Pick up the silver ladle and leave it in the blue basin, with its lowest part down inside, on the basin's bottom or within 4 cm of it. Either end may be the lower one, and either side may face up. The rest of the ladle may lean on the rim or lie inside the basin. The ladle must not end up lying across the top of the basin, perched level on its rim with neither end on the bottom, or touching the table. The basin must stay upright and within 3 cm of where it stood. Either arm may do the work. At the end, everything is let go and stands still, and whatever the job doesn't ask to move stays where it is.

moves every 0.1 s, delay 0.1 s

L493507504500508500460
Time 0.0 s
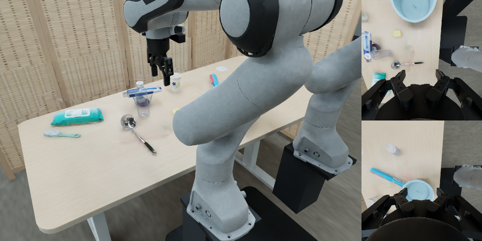C535 R587611536500600499552499414085e647525435 L480609472501600501553500415085e540525370

L487514508500516500460
L476526514500527500460
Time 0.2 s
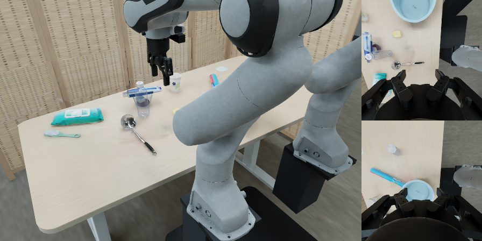C535 R587611536500600499552499414085e647525435 L479609473501600502548501412069e539524370

L468537519498535500473
L464547522497540500487
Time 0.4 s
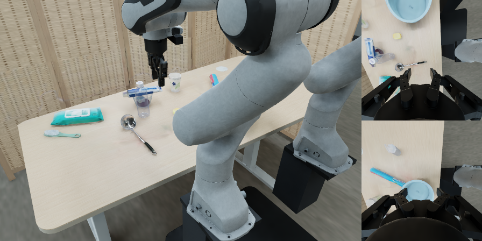C535 R587611536500600499552499414085e647525435 L477611474500600503538503407049e537524372

L463552524496542500500
L463554526496543500500
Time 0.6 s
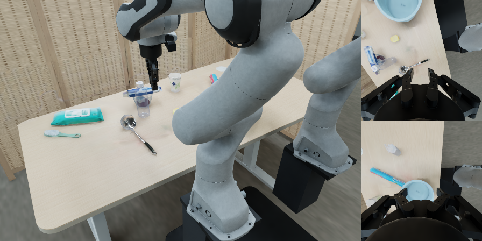C535 R587611536500600499552499414085e647525435 L472617477500600504518504402042e532521376

L463554526496543500500
L463556526496543501500
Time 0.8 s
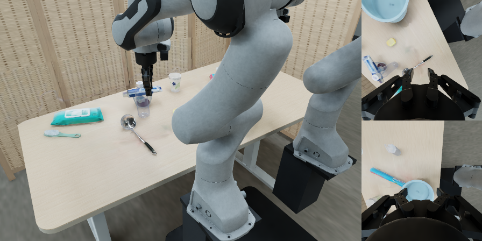C535 R587611536500600499552499414085e647525435 L467624480501600503496503400042e526519383

L462559525496543501500
L464565523496544502500
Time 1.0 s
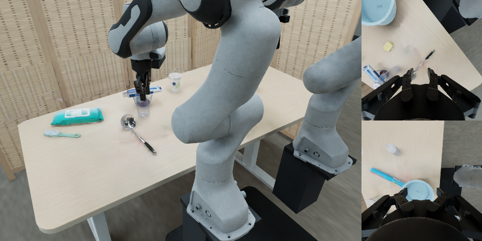C535 R587611536500600499552499414085e647525435 L462631483501600503474503403042e521518392

L465570522497544502500
L470575520497541501500
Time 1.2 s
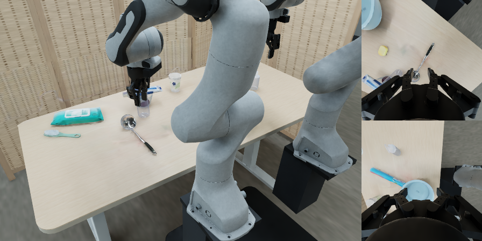C535 R587611536500600499552499414085e647525435 L457640486500600502453502412042e516517401

L475578519497538500500
L481569515497529500500
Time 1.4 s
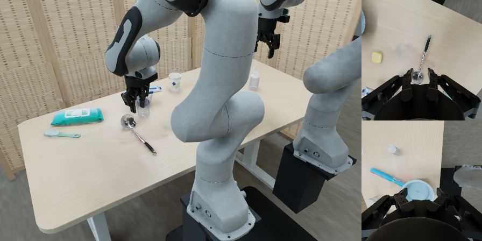C535 R587611536500600499552499414085e647525435 L453650489500600502435502424042e511519411

L485558512497522500500
L491538509498513500500
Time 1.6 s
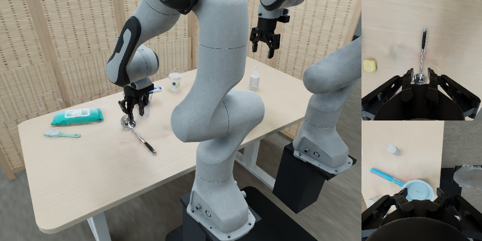C535 R587611536500600499552499414085e647525435 L450662490500600501423500437042e507522423

L495520508499507500500
L498508507500504499500
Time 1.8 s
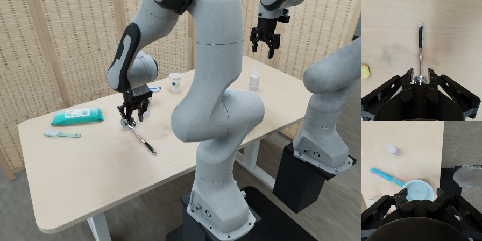C535 R587611536500600499552499414085e647525435 L449666490499600499420499440042e506524427

L500502506
L500502504
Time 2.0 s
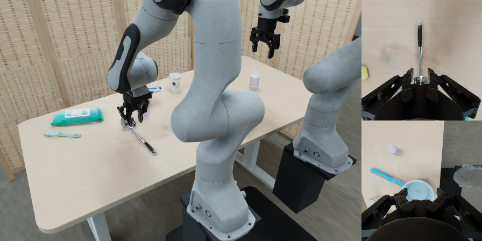C535 R587611536500600499552499414085e647525435 L449666491499600500419499441042e505524429

L501503503
L502504501
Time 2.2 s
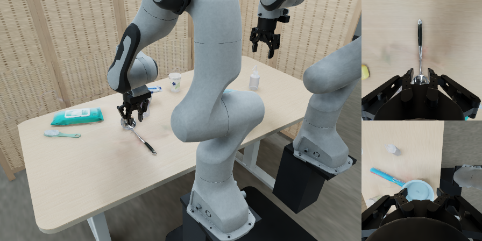C535 R587611536500600499552499414085e647525435 L449666492499600500419499442042e505524429

L501504500
L500504500
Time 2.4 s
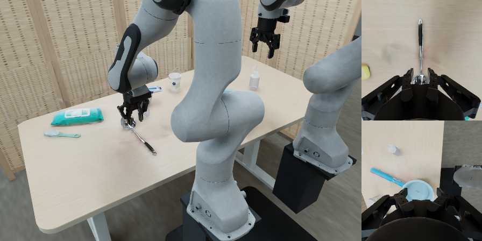C535 R587611536500600499552499414085e647525435 L449666492500600501419500442042e505524429

L499503499
L499502500
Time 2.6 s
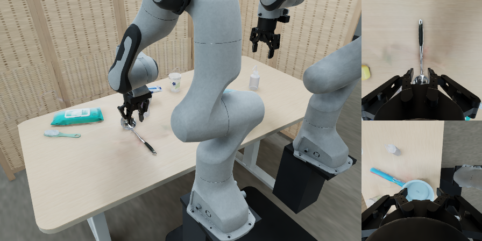C535 R587611536500600499552499414085e647525435 L449667492500600500418500442042e505524429

hold
hold
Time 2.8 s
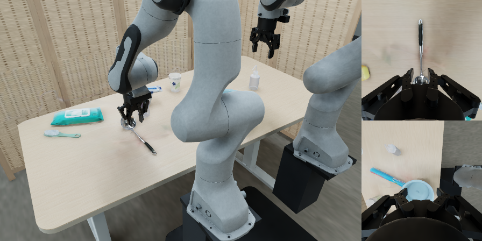C535 R587611536500600499552499414085e647525435 L449667492500600500418500442042e505525429

hold
hold
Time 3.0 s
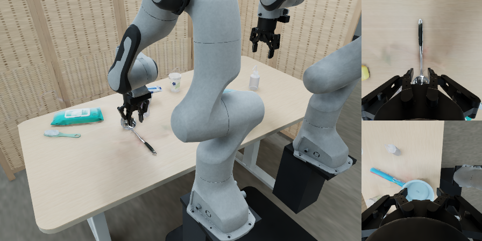C535 R587611536500600499552499414085e647525435 L449667492500600500418500442042e505525430

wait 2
L499510499
L498520499500499500500
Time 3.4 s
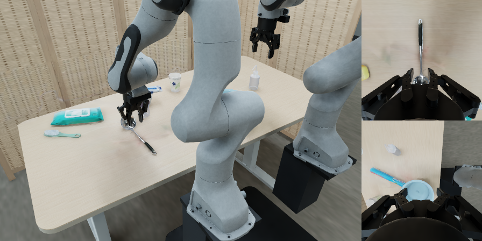C535 R587611536500600499552499414085e647525435 L449667492500600500419500442042e505525430

L498519499
L496523500
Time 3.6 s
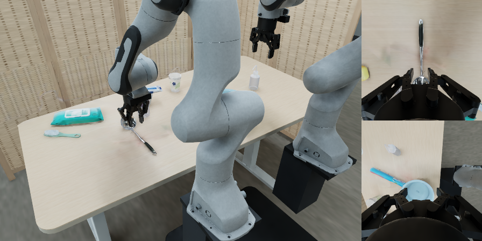C535 R587611536500600499552499414085e647525435 L449669492502600499419501442042e504525431

L496523502
L495522503
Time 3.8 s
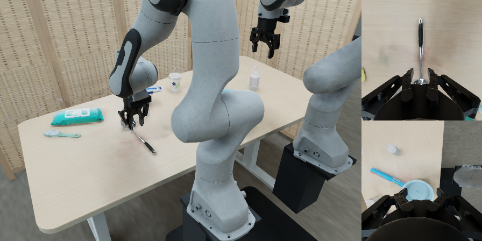C535 R587611536500600499552499414085e647525435 L449672491502600499419501441042e503527433

L495519502
L495516502
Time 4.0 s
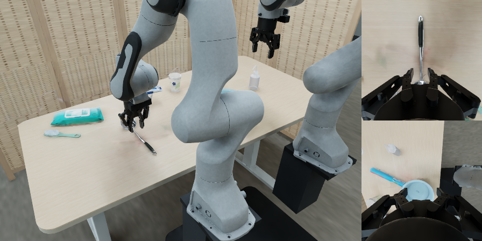C535 R587611536500600499552499414085e647525435 L449675491502600499419501441042e502528435

L495513502
L496511503
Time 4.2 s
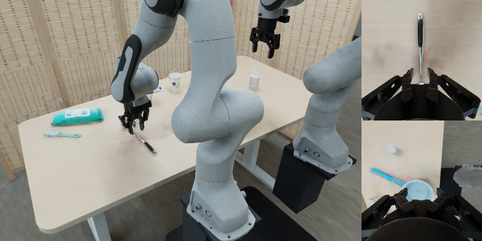C535 R587611536500600499552499414085e647525435 L449678491502600498419501441042e501529437

L496508503
L496508503
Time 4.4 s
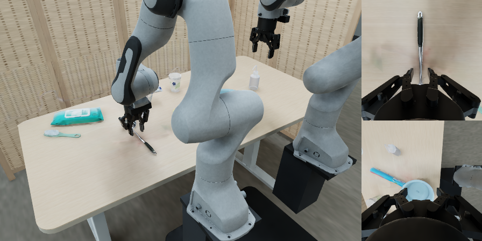C535 R587611536500600499552499414085e647525435 L449679491502600498419501441042e500530438

L496509503
L496508502
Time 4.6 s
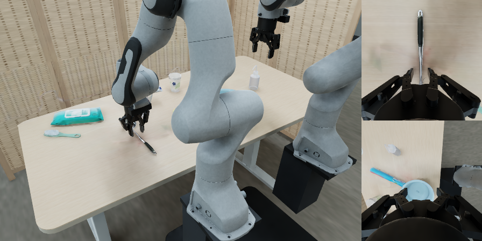C535 R587611536500600499552499414085e647525435 L449680491502600499419501441042e500531439

L496506502e493503501
L496504502e494502500
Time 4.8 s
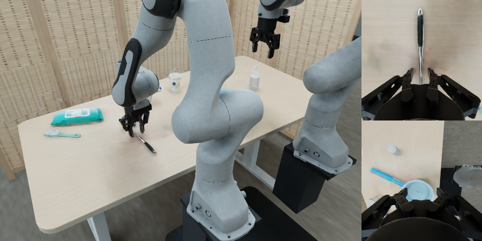C535 R587611536500600499552499414085e647525435 L449681491502600499419501441042e499531440

L496502502
L495500501501500503500
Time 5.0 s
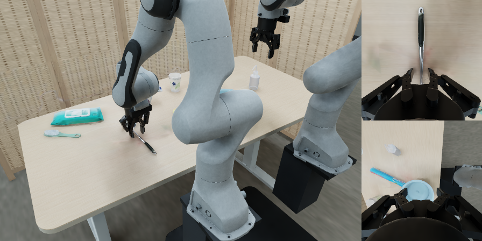C535 R587611536500600499552499414085e647525435 L450682491503600499419502441042e499531440

L495500501501500503500
L497500500
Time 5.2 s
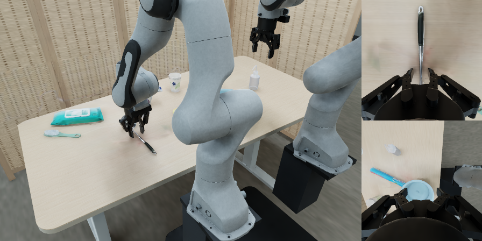C535 R587611536500600499552499414085e647525435 L449682492502600500419501441042e498532440

hold
hold
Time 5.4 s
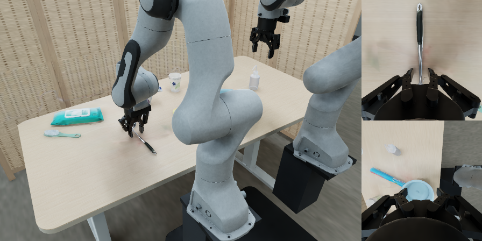C535 R587611536500600499552499414085e647525435 L448682492501600500419501442042e498532440

hold
L502500499
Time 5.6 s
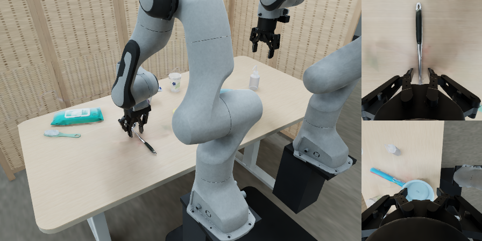C535 R587611536500600499552499414085e647525435 L448682492500600500419500442042e498532440

L502500499
L502500498
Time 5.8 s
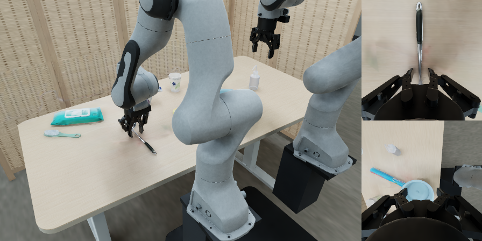C535 R587611536500600499552499414085e647525435 L448682492500600500419500441042e498532440

L501500498
hold
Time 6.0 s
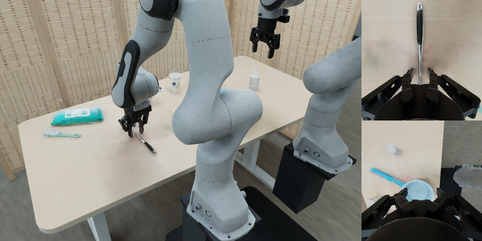C535 R587611536500600499552499414085e647525435 L448682492500600500419500441042e498532440

hold
hold
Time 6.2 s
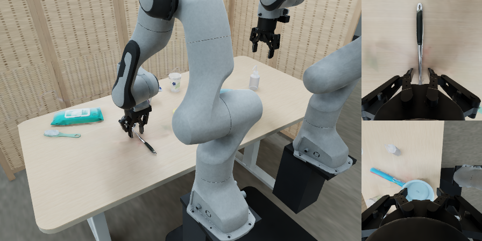C535 R587611536500600499552499414085e647525435 L448683492500600500419500441042e498532440

hold
L500498500500500500460
L500498500500500500460
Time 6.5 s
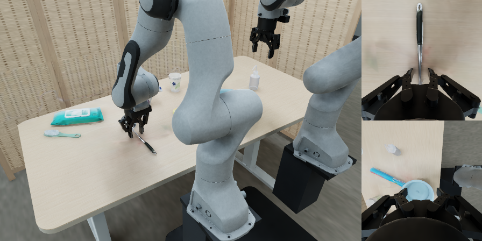C535 R587611536500600499552499414085e647525435 L448683492500600500419500441041e498532440

L500498500500500500460
L500498500500500500475
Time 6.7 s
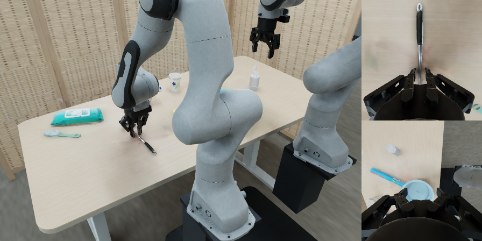C535 R587611536500600499552499414085e647525435 L448683492500600500419500441018e498532440

L500498500500500500489
L500498500500500500491
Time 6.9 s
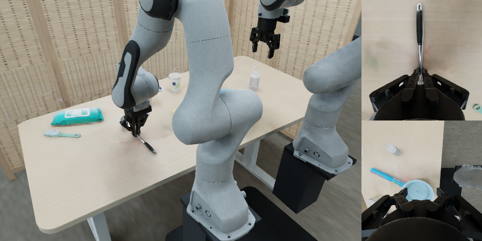C535 R587611536500600499552499414085e647525435 L448683492500600500419500441009e498532440

L500498500500500500491
L500498500500500500491
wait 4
L504488499
L508479498
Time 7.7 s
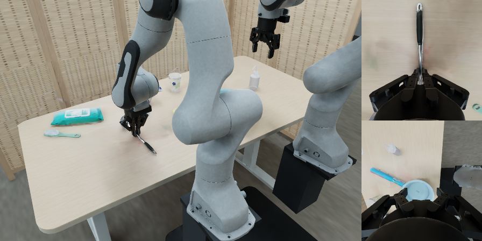C535 R587611536500600499552499414085e647525435 L448682492500600500419500441009e498532440

L515460495499500499491
L523445491498500498491
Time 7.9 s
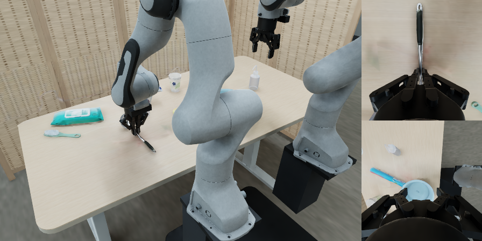C535 R587611536500600499552499414085e647525435 L448680492500600500419500441009e499530438

L531433490497500497491
L538427490497500497491
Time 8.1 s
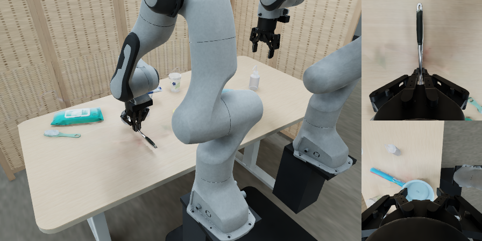C535 R587611536500600499552499414085e647525435 L451673492500600498419499441009e502527433

L546430493497500497491
L552435496497500496491
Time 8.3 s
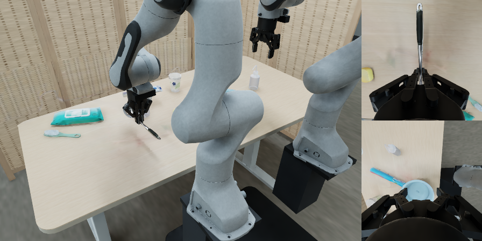C535 R587611536500600499552499414085e647525435 L455662491501600496419499441009e507522424

L559446500496500495491
L564455505495500495491
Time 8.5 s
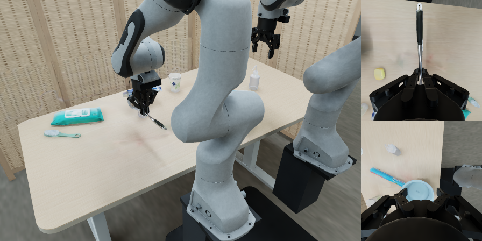C535 R587611536500600499552499414085e647525435 L462652491503600495420499440009e512519415

L569468511493501494491
L572477516492501494491
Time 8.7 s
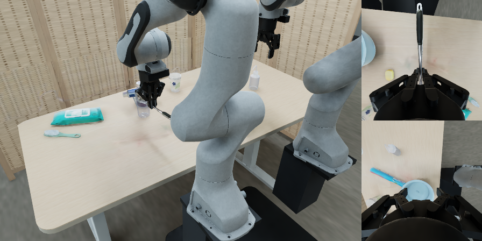C535 R587611536500600499552499414085e647525435 L471645491505600492420500440009e515518408

L574488522492501493491
L575494528492500492491
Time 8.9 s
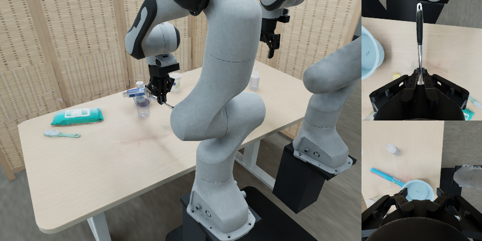C535 R587611536500600499552499414085e647525435 L481641493507599488419498441009e518517406

L575500532491500491491
L575505534491500490491
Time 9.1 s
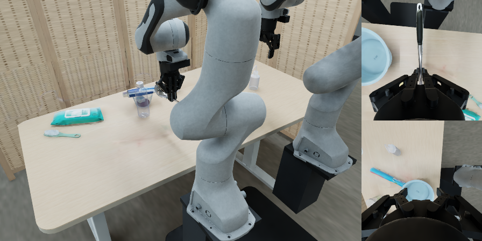C535 R587611536500600499552499414085e647525435 L492639495508598485419498441009e519517406

L574510536490500489491
L574514538489500489491
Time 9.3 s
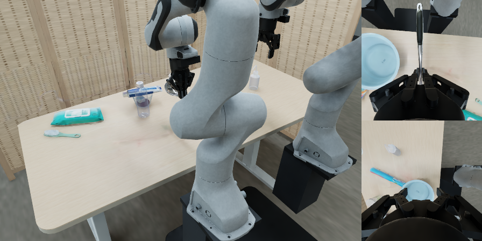C535 R587611536500600499552499414085e647525435 L503639498511598481419498441009e520518409

L575516539489499489491
L576516540489499489491
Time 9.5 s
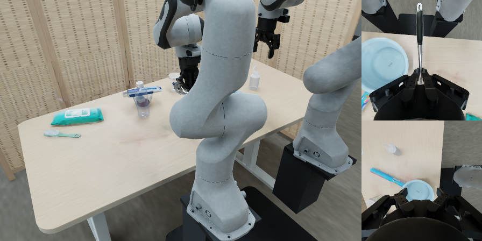C535 R587611536500600499552499414085e647525435 L515640503515596476419498441009e520519416

L577515540489499489491
L578514539489500489491
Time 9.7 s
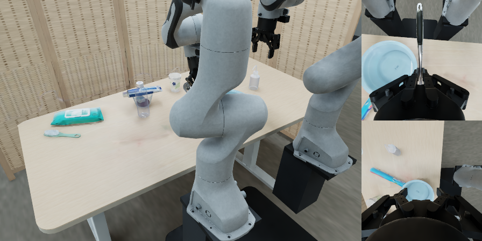C535 R587611536500600499552499414085e647525435 L523641506518595473419498441009e521520420

L577512538489500489491
L575512537489500489491
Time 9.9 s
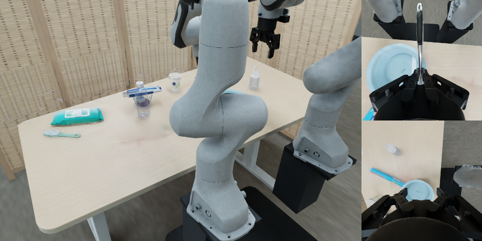C535 R587611536500600499552499414085e647525435 L533643510520593469419498441009e522522427

L564511533491499490491
L554510529492499491491
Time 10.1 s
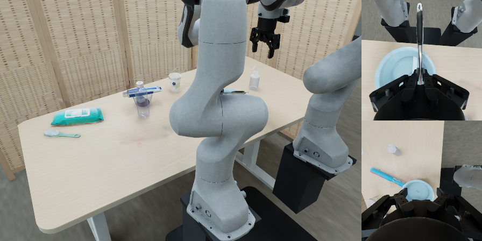C535 R587611536500600499552499414085e647525435 L543644514523591465419498441009e523524433

L537508521494499492491
L524505514495499493491
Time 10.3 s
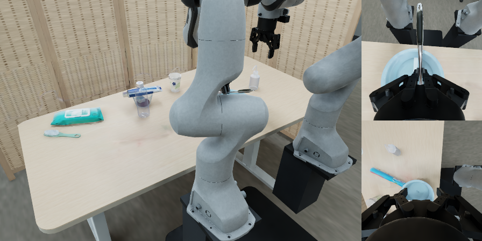C535 R587611536500600499552499414085e647525435 L550645518525589462419497441009e524527438

L516503510497499494491
L514501507497499494491
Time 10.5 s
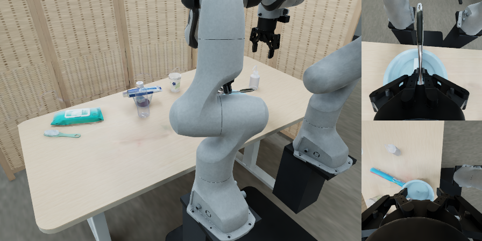C535 R587611536500600499552499414085e647525435 L551645519525589461419497441009e524528440

L513501506498499495491
L513501506498499495491
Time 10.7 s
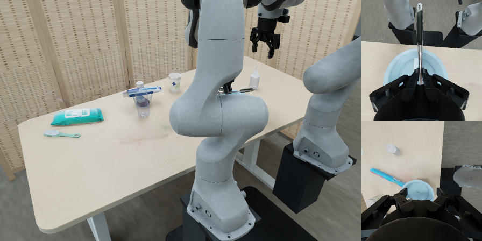C535 R587611536500600499552499414085e647525435 L551645519525589461419497441009e524528440

L511503506498500496491
L508504505499501497491
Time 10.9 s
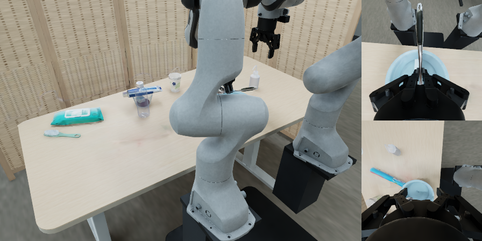C535 R587611536500600499552499414085e647525435 L552645519527588461420498440009e524528441

L506504504
L503502502
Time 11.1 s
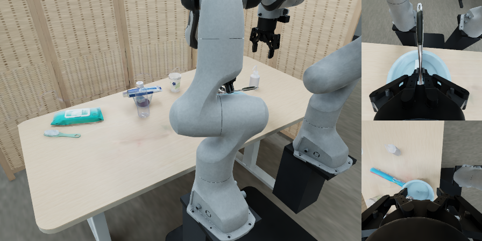C535 R587611536500600499552499414085e647525435 L554645520529587460420499440009e524529442

hold
L499498499
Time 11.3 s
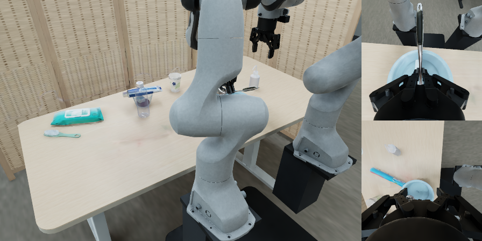C535 R587611536500600499552499414085e647525435 L554646521529587460420499440009e524530443

L499497498
L499498498
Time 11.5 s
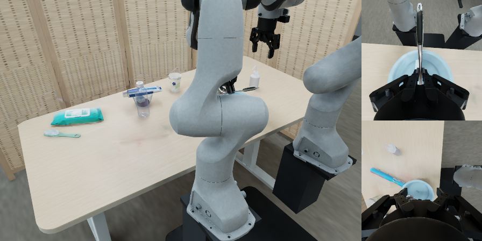C535 R587611536500600499552499414085e647525435 L555646521529587459419500441009e524530444

L498498498
L498498498
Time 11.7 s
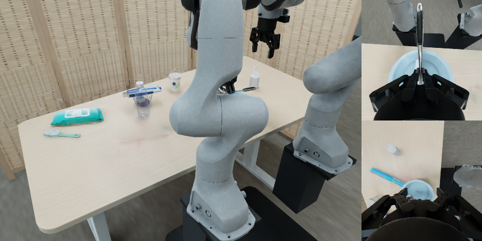C535 R587611536500600499552499414085e647525435 L555646521529587459419500441009e524530444

L499498498
L498498498
L498498498
L499508498
L499519498
L499534498
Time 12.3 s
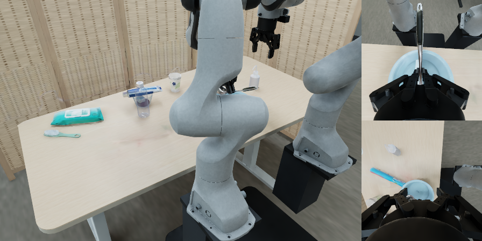C535 R587611536500600499552499414085e647525435 L555646520529587459419500441009e524530444

L500548499
L500556501
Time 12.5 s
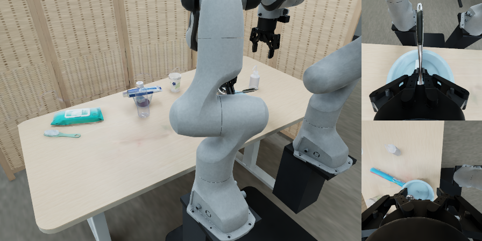C535 R587611536500600499552499414085e647525435 L554650520529587460419500441009e524531445

L502557502
L503549503
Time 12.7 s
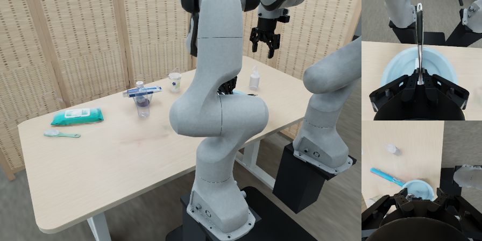C535 R587611536500600499552499414085e647525435 L554656520529587460419500441009e524532447

L503539504
L504529504
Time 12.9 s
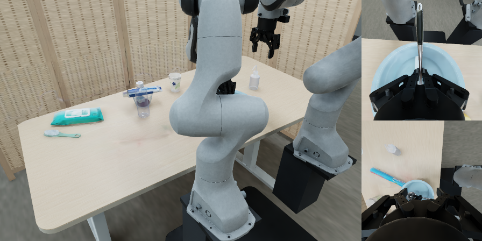C535 R587611536500600499552499414085e647525435 L554662519529587459419499441009e524534450

L504523505
L504521505
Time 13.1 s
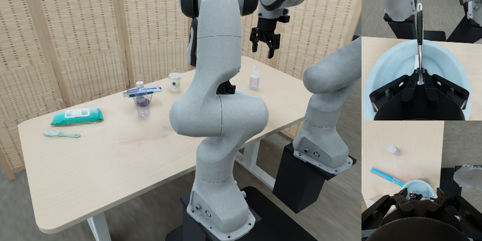C535 R587611536500600499552499414085e647525435 L554666519529586459419499441009e524536452

L504521505
L504518505
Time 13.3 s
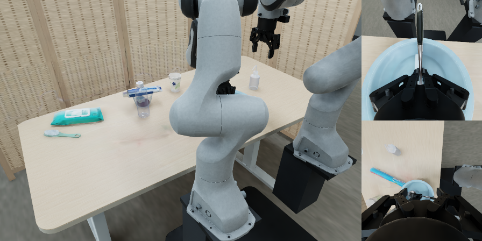C535 R587611536500600499552499414085e647525435 L554667519529587459419499441009e524536453

L503516504
L503513505
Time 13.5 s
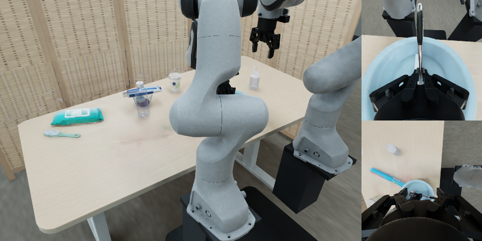C535 R587611536500600499552499414085e647525435 L554668519529587459419499441009e524537453

L504511505
L504510505
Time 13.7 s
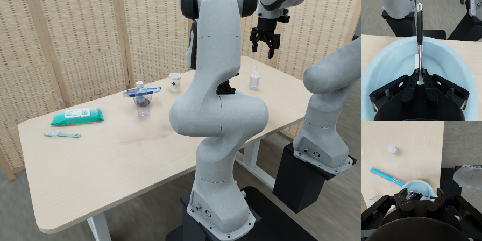C535 R587611536500600499552499414085e647525435 L554669519529587459419499441009e524537454

L504510505
L503509504
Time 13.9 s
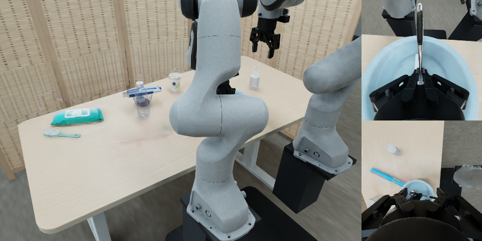C535 R587611536500600499552499414085e647525435 L554669519529587459419499441009e524537454

L502507503
L501504503
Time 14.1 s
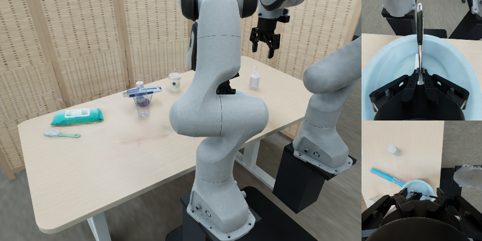C535 R587611536500600499552499414085e647525435 L554671520529587460419500441009e525538455

L501501503
L500499503
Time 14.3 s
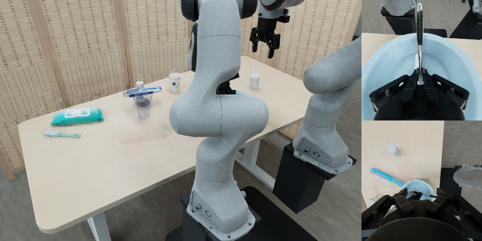C535 R587611536500600499552499414085e647525435 L554672520529587460419500441009e525538455

L500498501
L500498500
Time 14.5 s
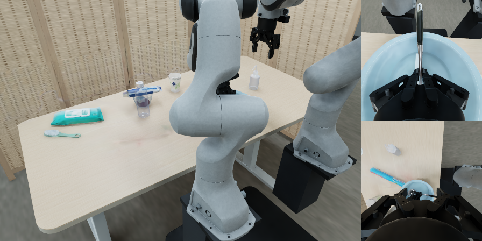C535 R587611536500600499552499414085e647525435 L555672521529587460419500441009e525539455

L500499499
L500499498
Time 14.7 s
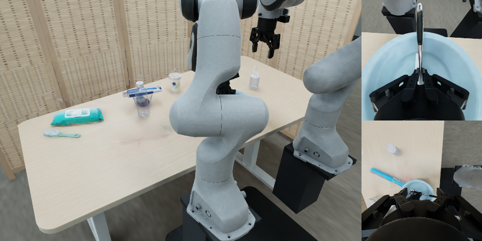C535 R587611536500600499552499414085e647525435 L555672521529587460419500441009e525539455

L500499498
L500499498
L500499498
L500499498
L500499498499500500540
L500499498499500500540
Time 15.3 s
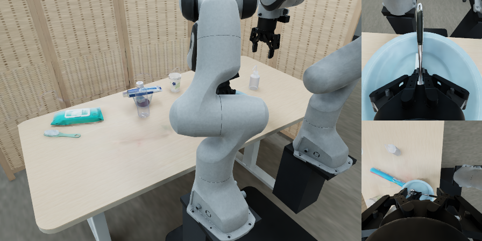C535 R587611536500600499552499414085e647525435 L555672521529587460419500441009e525539455

L500499498499500500540
L500499499500500500540
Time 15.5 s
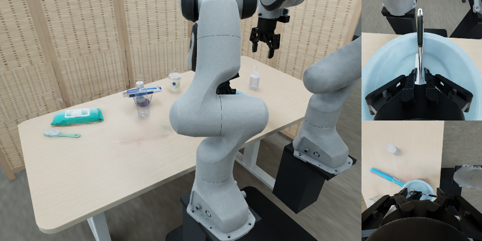C535 R587611536500600499552499414085e647525435 L555672520529587460419500441026e525539455

L498494502500499500540
L496489505500499500540
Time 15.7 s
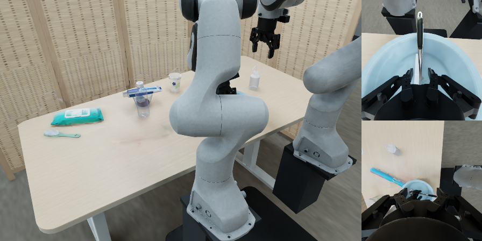C535 R587611536500600499552499414085e647525435 L555672520529587460419500441049e525539455

L493474508502500501530
L490460511504499503519
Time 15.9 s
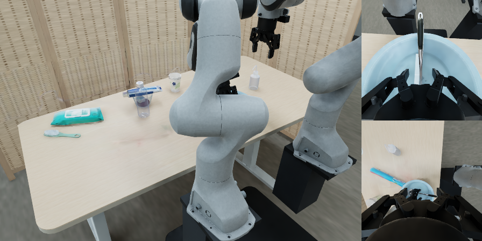C535 R587611536500600499552499414085e647525435 L555671521529587460419500441072e525538455

L490445508510499508507
L491435503514499512500
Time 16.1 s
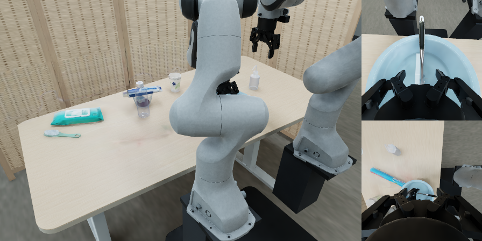C535 R587611536500600499552499414085e647525435 L555666523529587461419501441085e525537453

L492431495517499515500
L493432489518499517500
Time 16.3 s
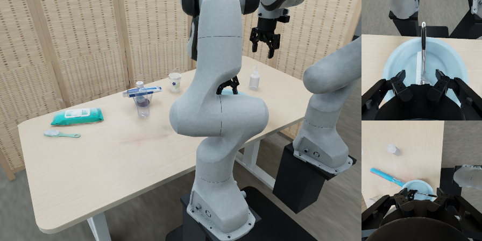C535 R587611536500600499552499414085e647525435 L554657526527591467419502441085e525533448

L493443486517499516500
L491454486516499515500
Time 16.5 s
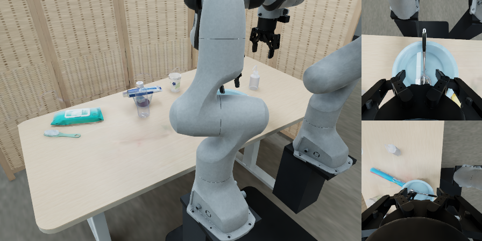C535 R587611536500600499552499414085e647525435 L555646526521594475419502442085e526527439

L490475488511499511500
L489491491507498508500
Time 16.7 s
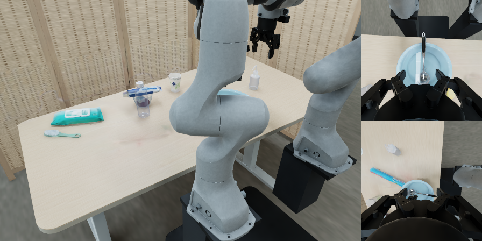C535 R587611536500600499552499414085e647525435 L555638525516597481419502442085e527523431

L489502494504498506500
L489507497503498505500
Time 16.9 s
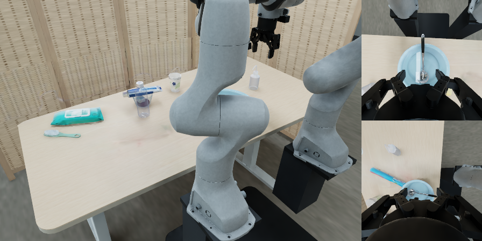C535 R587611536500600499552499414085e647525435 L555636524514598484419502442085e527522428

L490506498502498505500
L491504498502498505500
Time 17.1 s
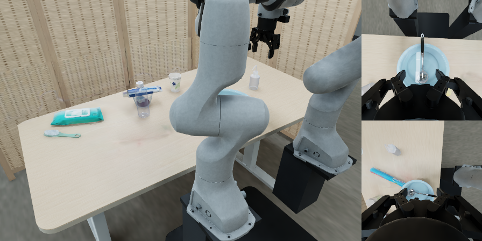C535 R587611536500600499552499414085e647525435 L555637523513598484419502442085e527522427

L493502498502499503500
L496500499
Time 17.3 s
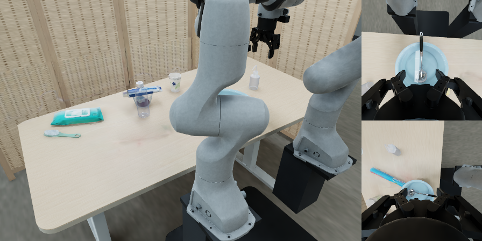C535 R587611536500600499552499414085e647525435 L553638523511598485419500441085e527522427

L498499498
L499497498
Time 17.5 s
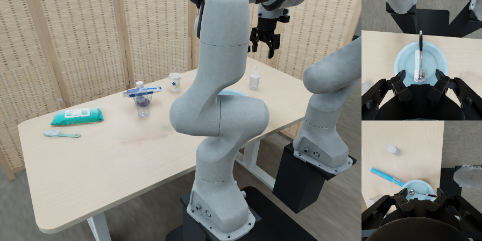C535 R587611536500600499552499414085e647525435 L553638523511598486419500441085e527522427

L500497498
L500497499
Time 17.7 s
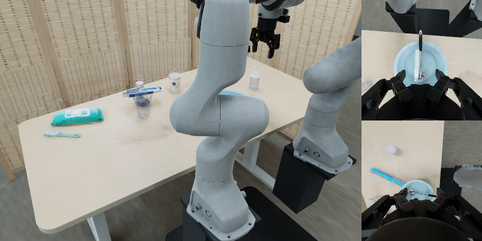C535 R587611536500600499552499414085e647525435 L553638523510598486419500441085e527522427

hold
hold
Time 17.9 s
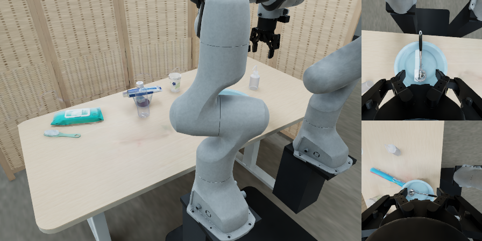C535 R587611536500600499552499414085e647525435 L553637523510599486419500441085e527521426

hold
hold
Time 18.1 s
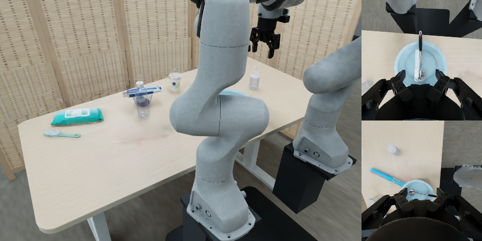C535 R587611536500600499552499414085e647525435 L552637523510599487419500441085e527521426

hold
hold
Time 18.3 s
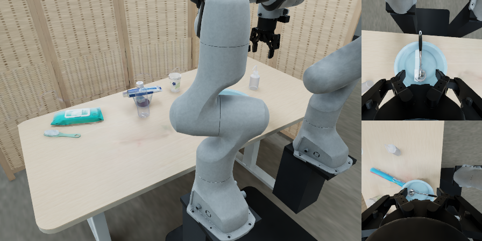C535 R587611536500600499552499414085e647525435 L552637523510599486419500441085e527521426

hold
hold
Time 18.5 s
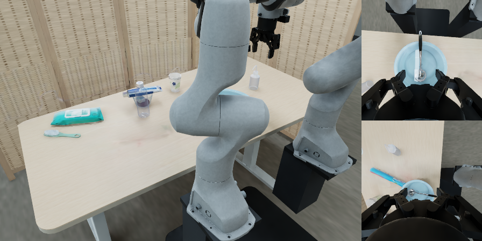C535 R587611536500600499552499414085e647525435 L552637523510599486419500441085e527521426

hold
hold
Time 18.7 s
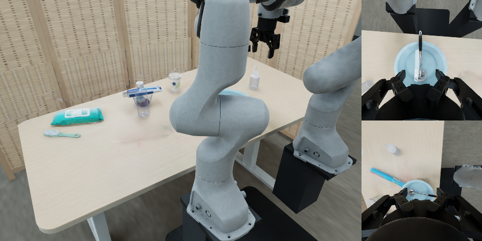C535 R587611536500600499552499414085e647525435 L552637523510599486419500441085e527521426

hold
hold
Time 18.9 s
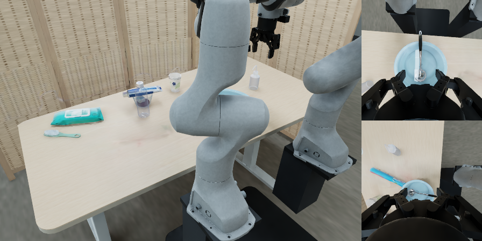C535 R587611536500600499552499414085e647525435 L552637523510599486419500441085e527521426

hold
hold
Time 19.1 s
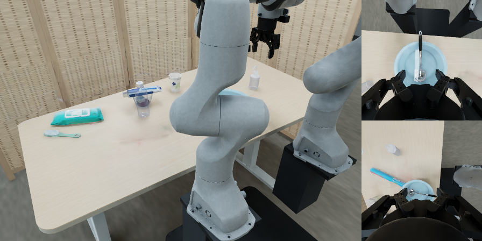C535 R587611536500600499552499414085e647525435 L552637523510599486419500441085e527521426

done
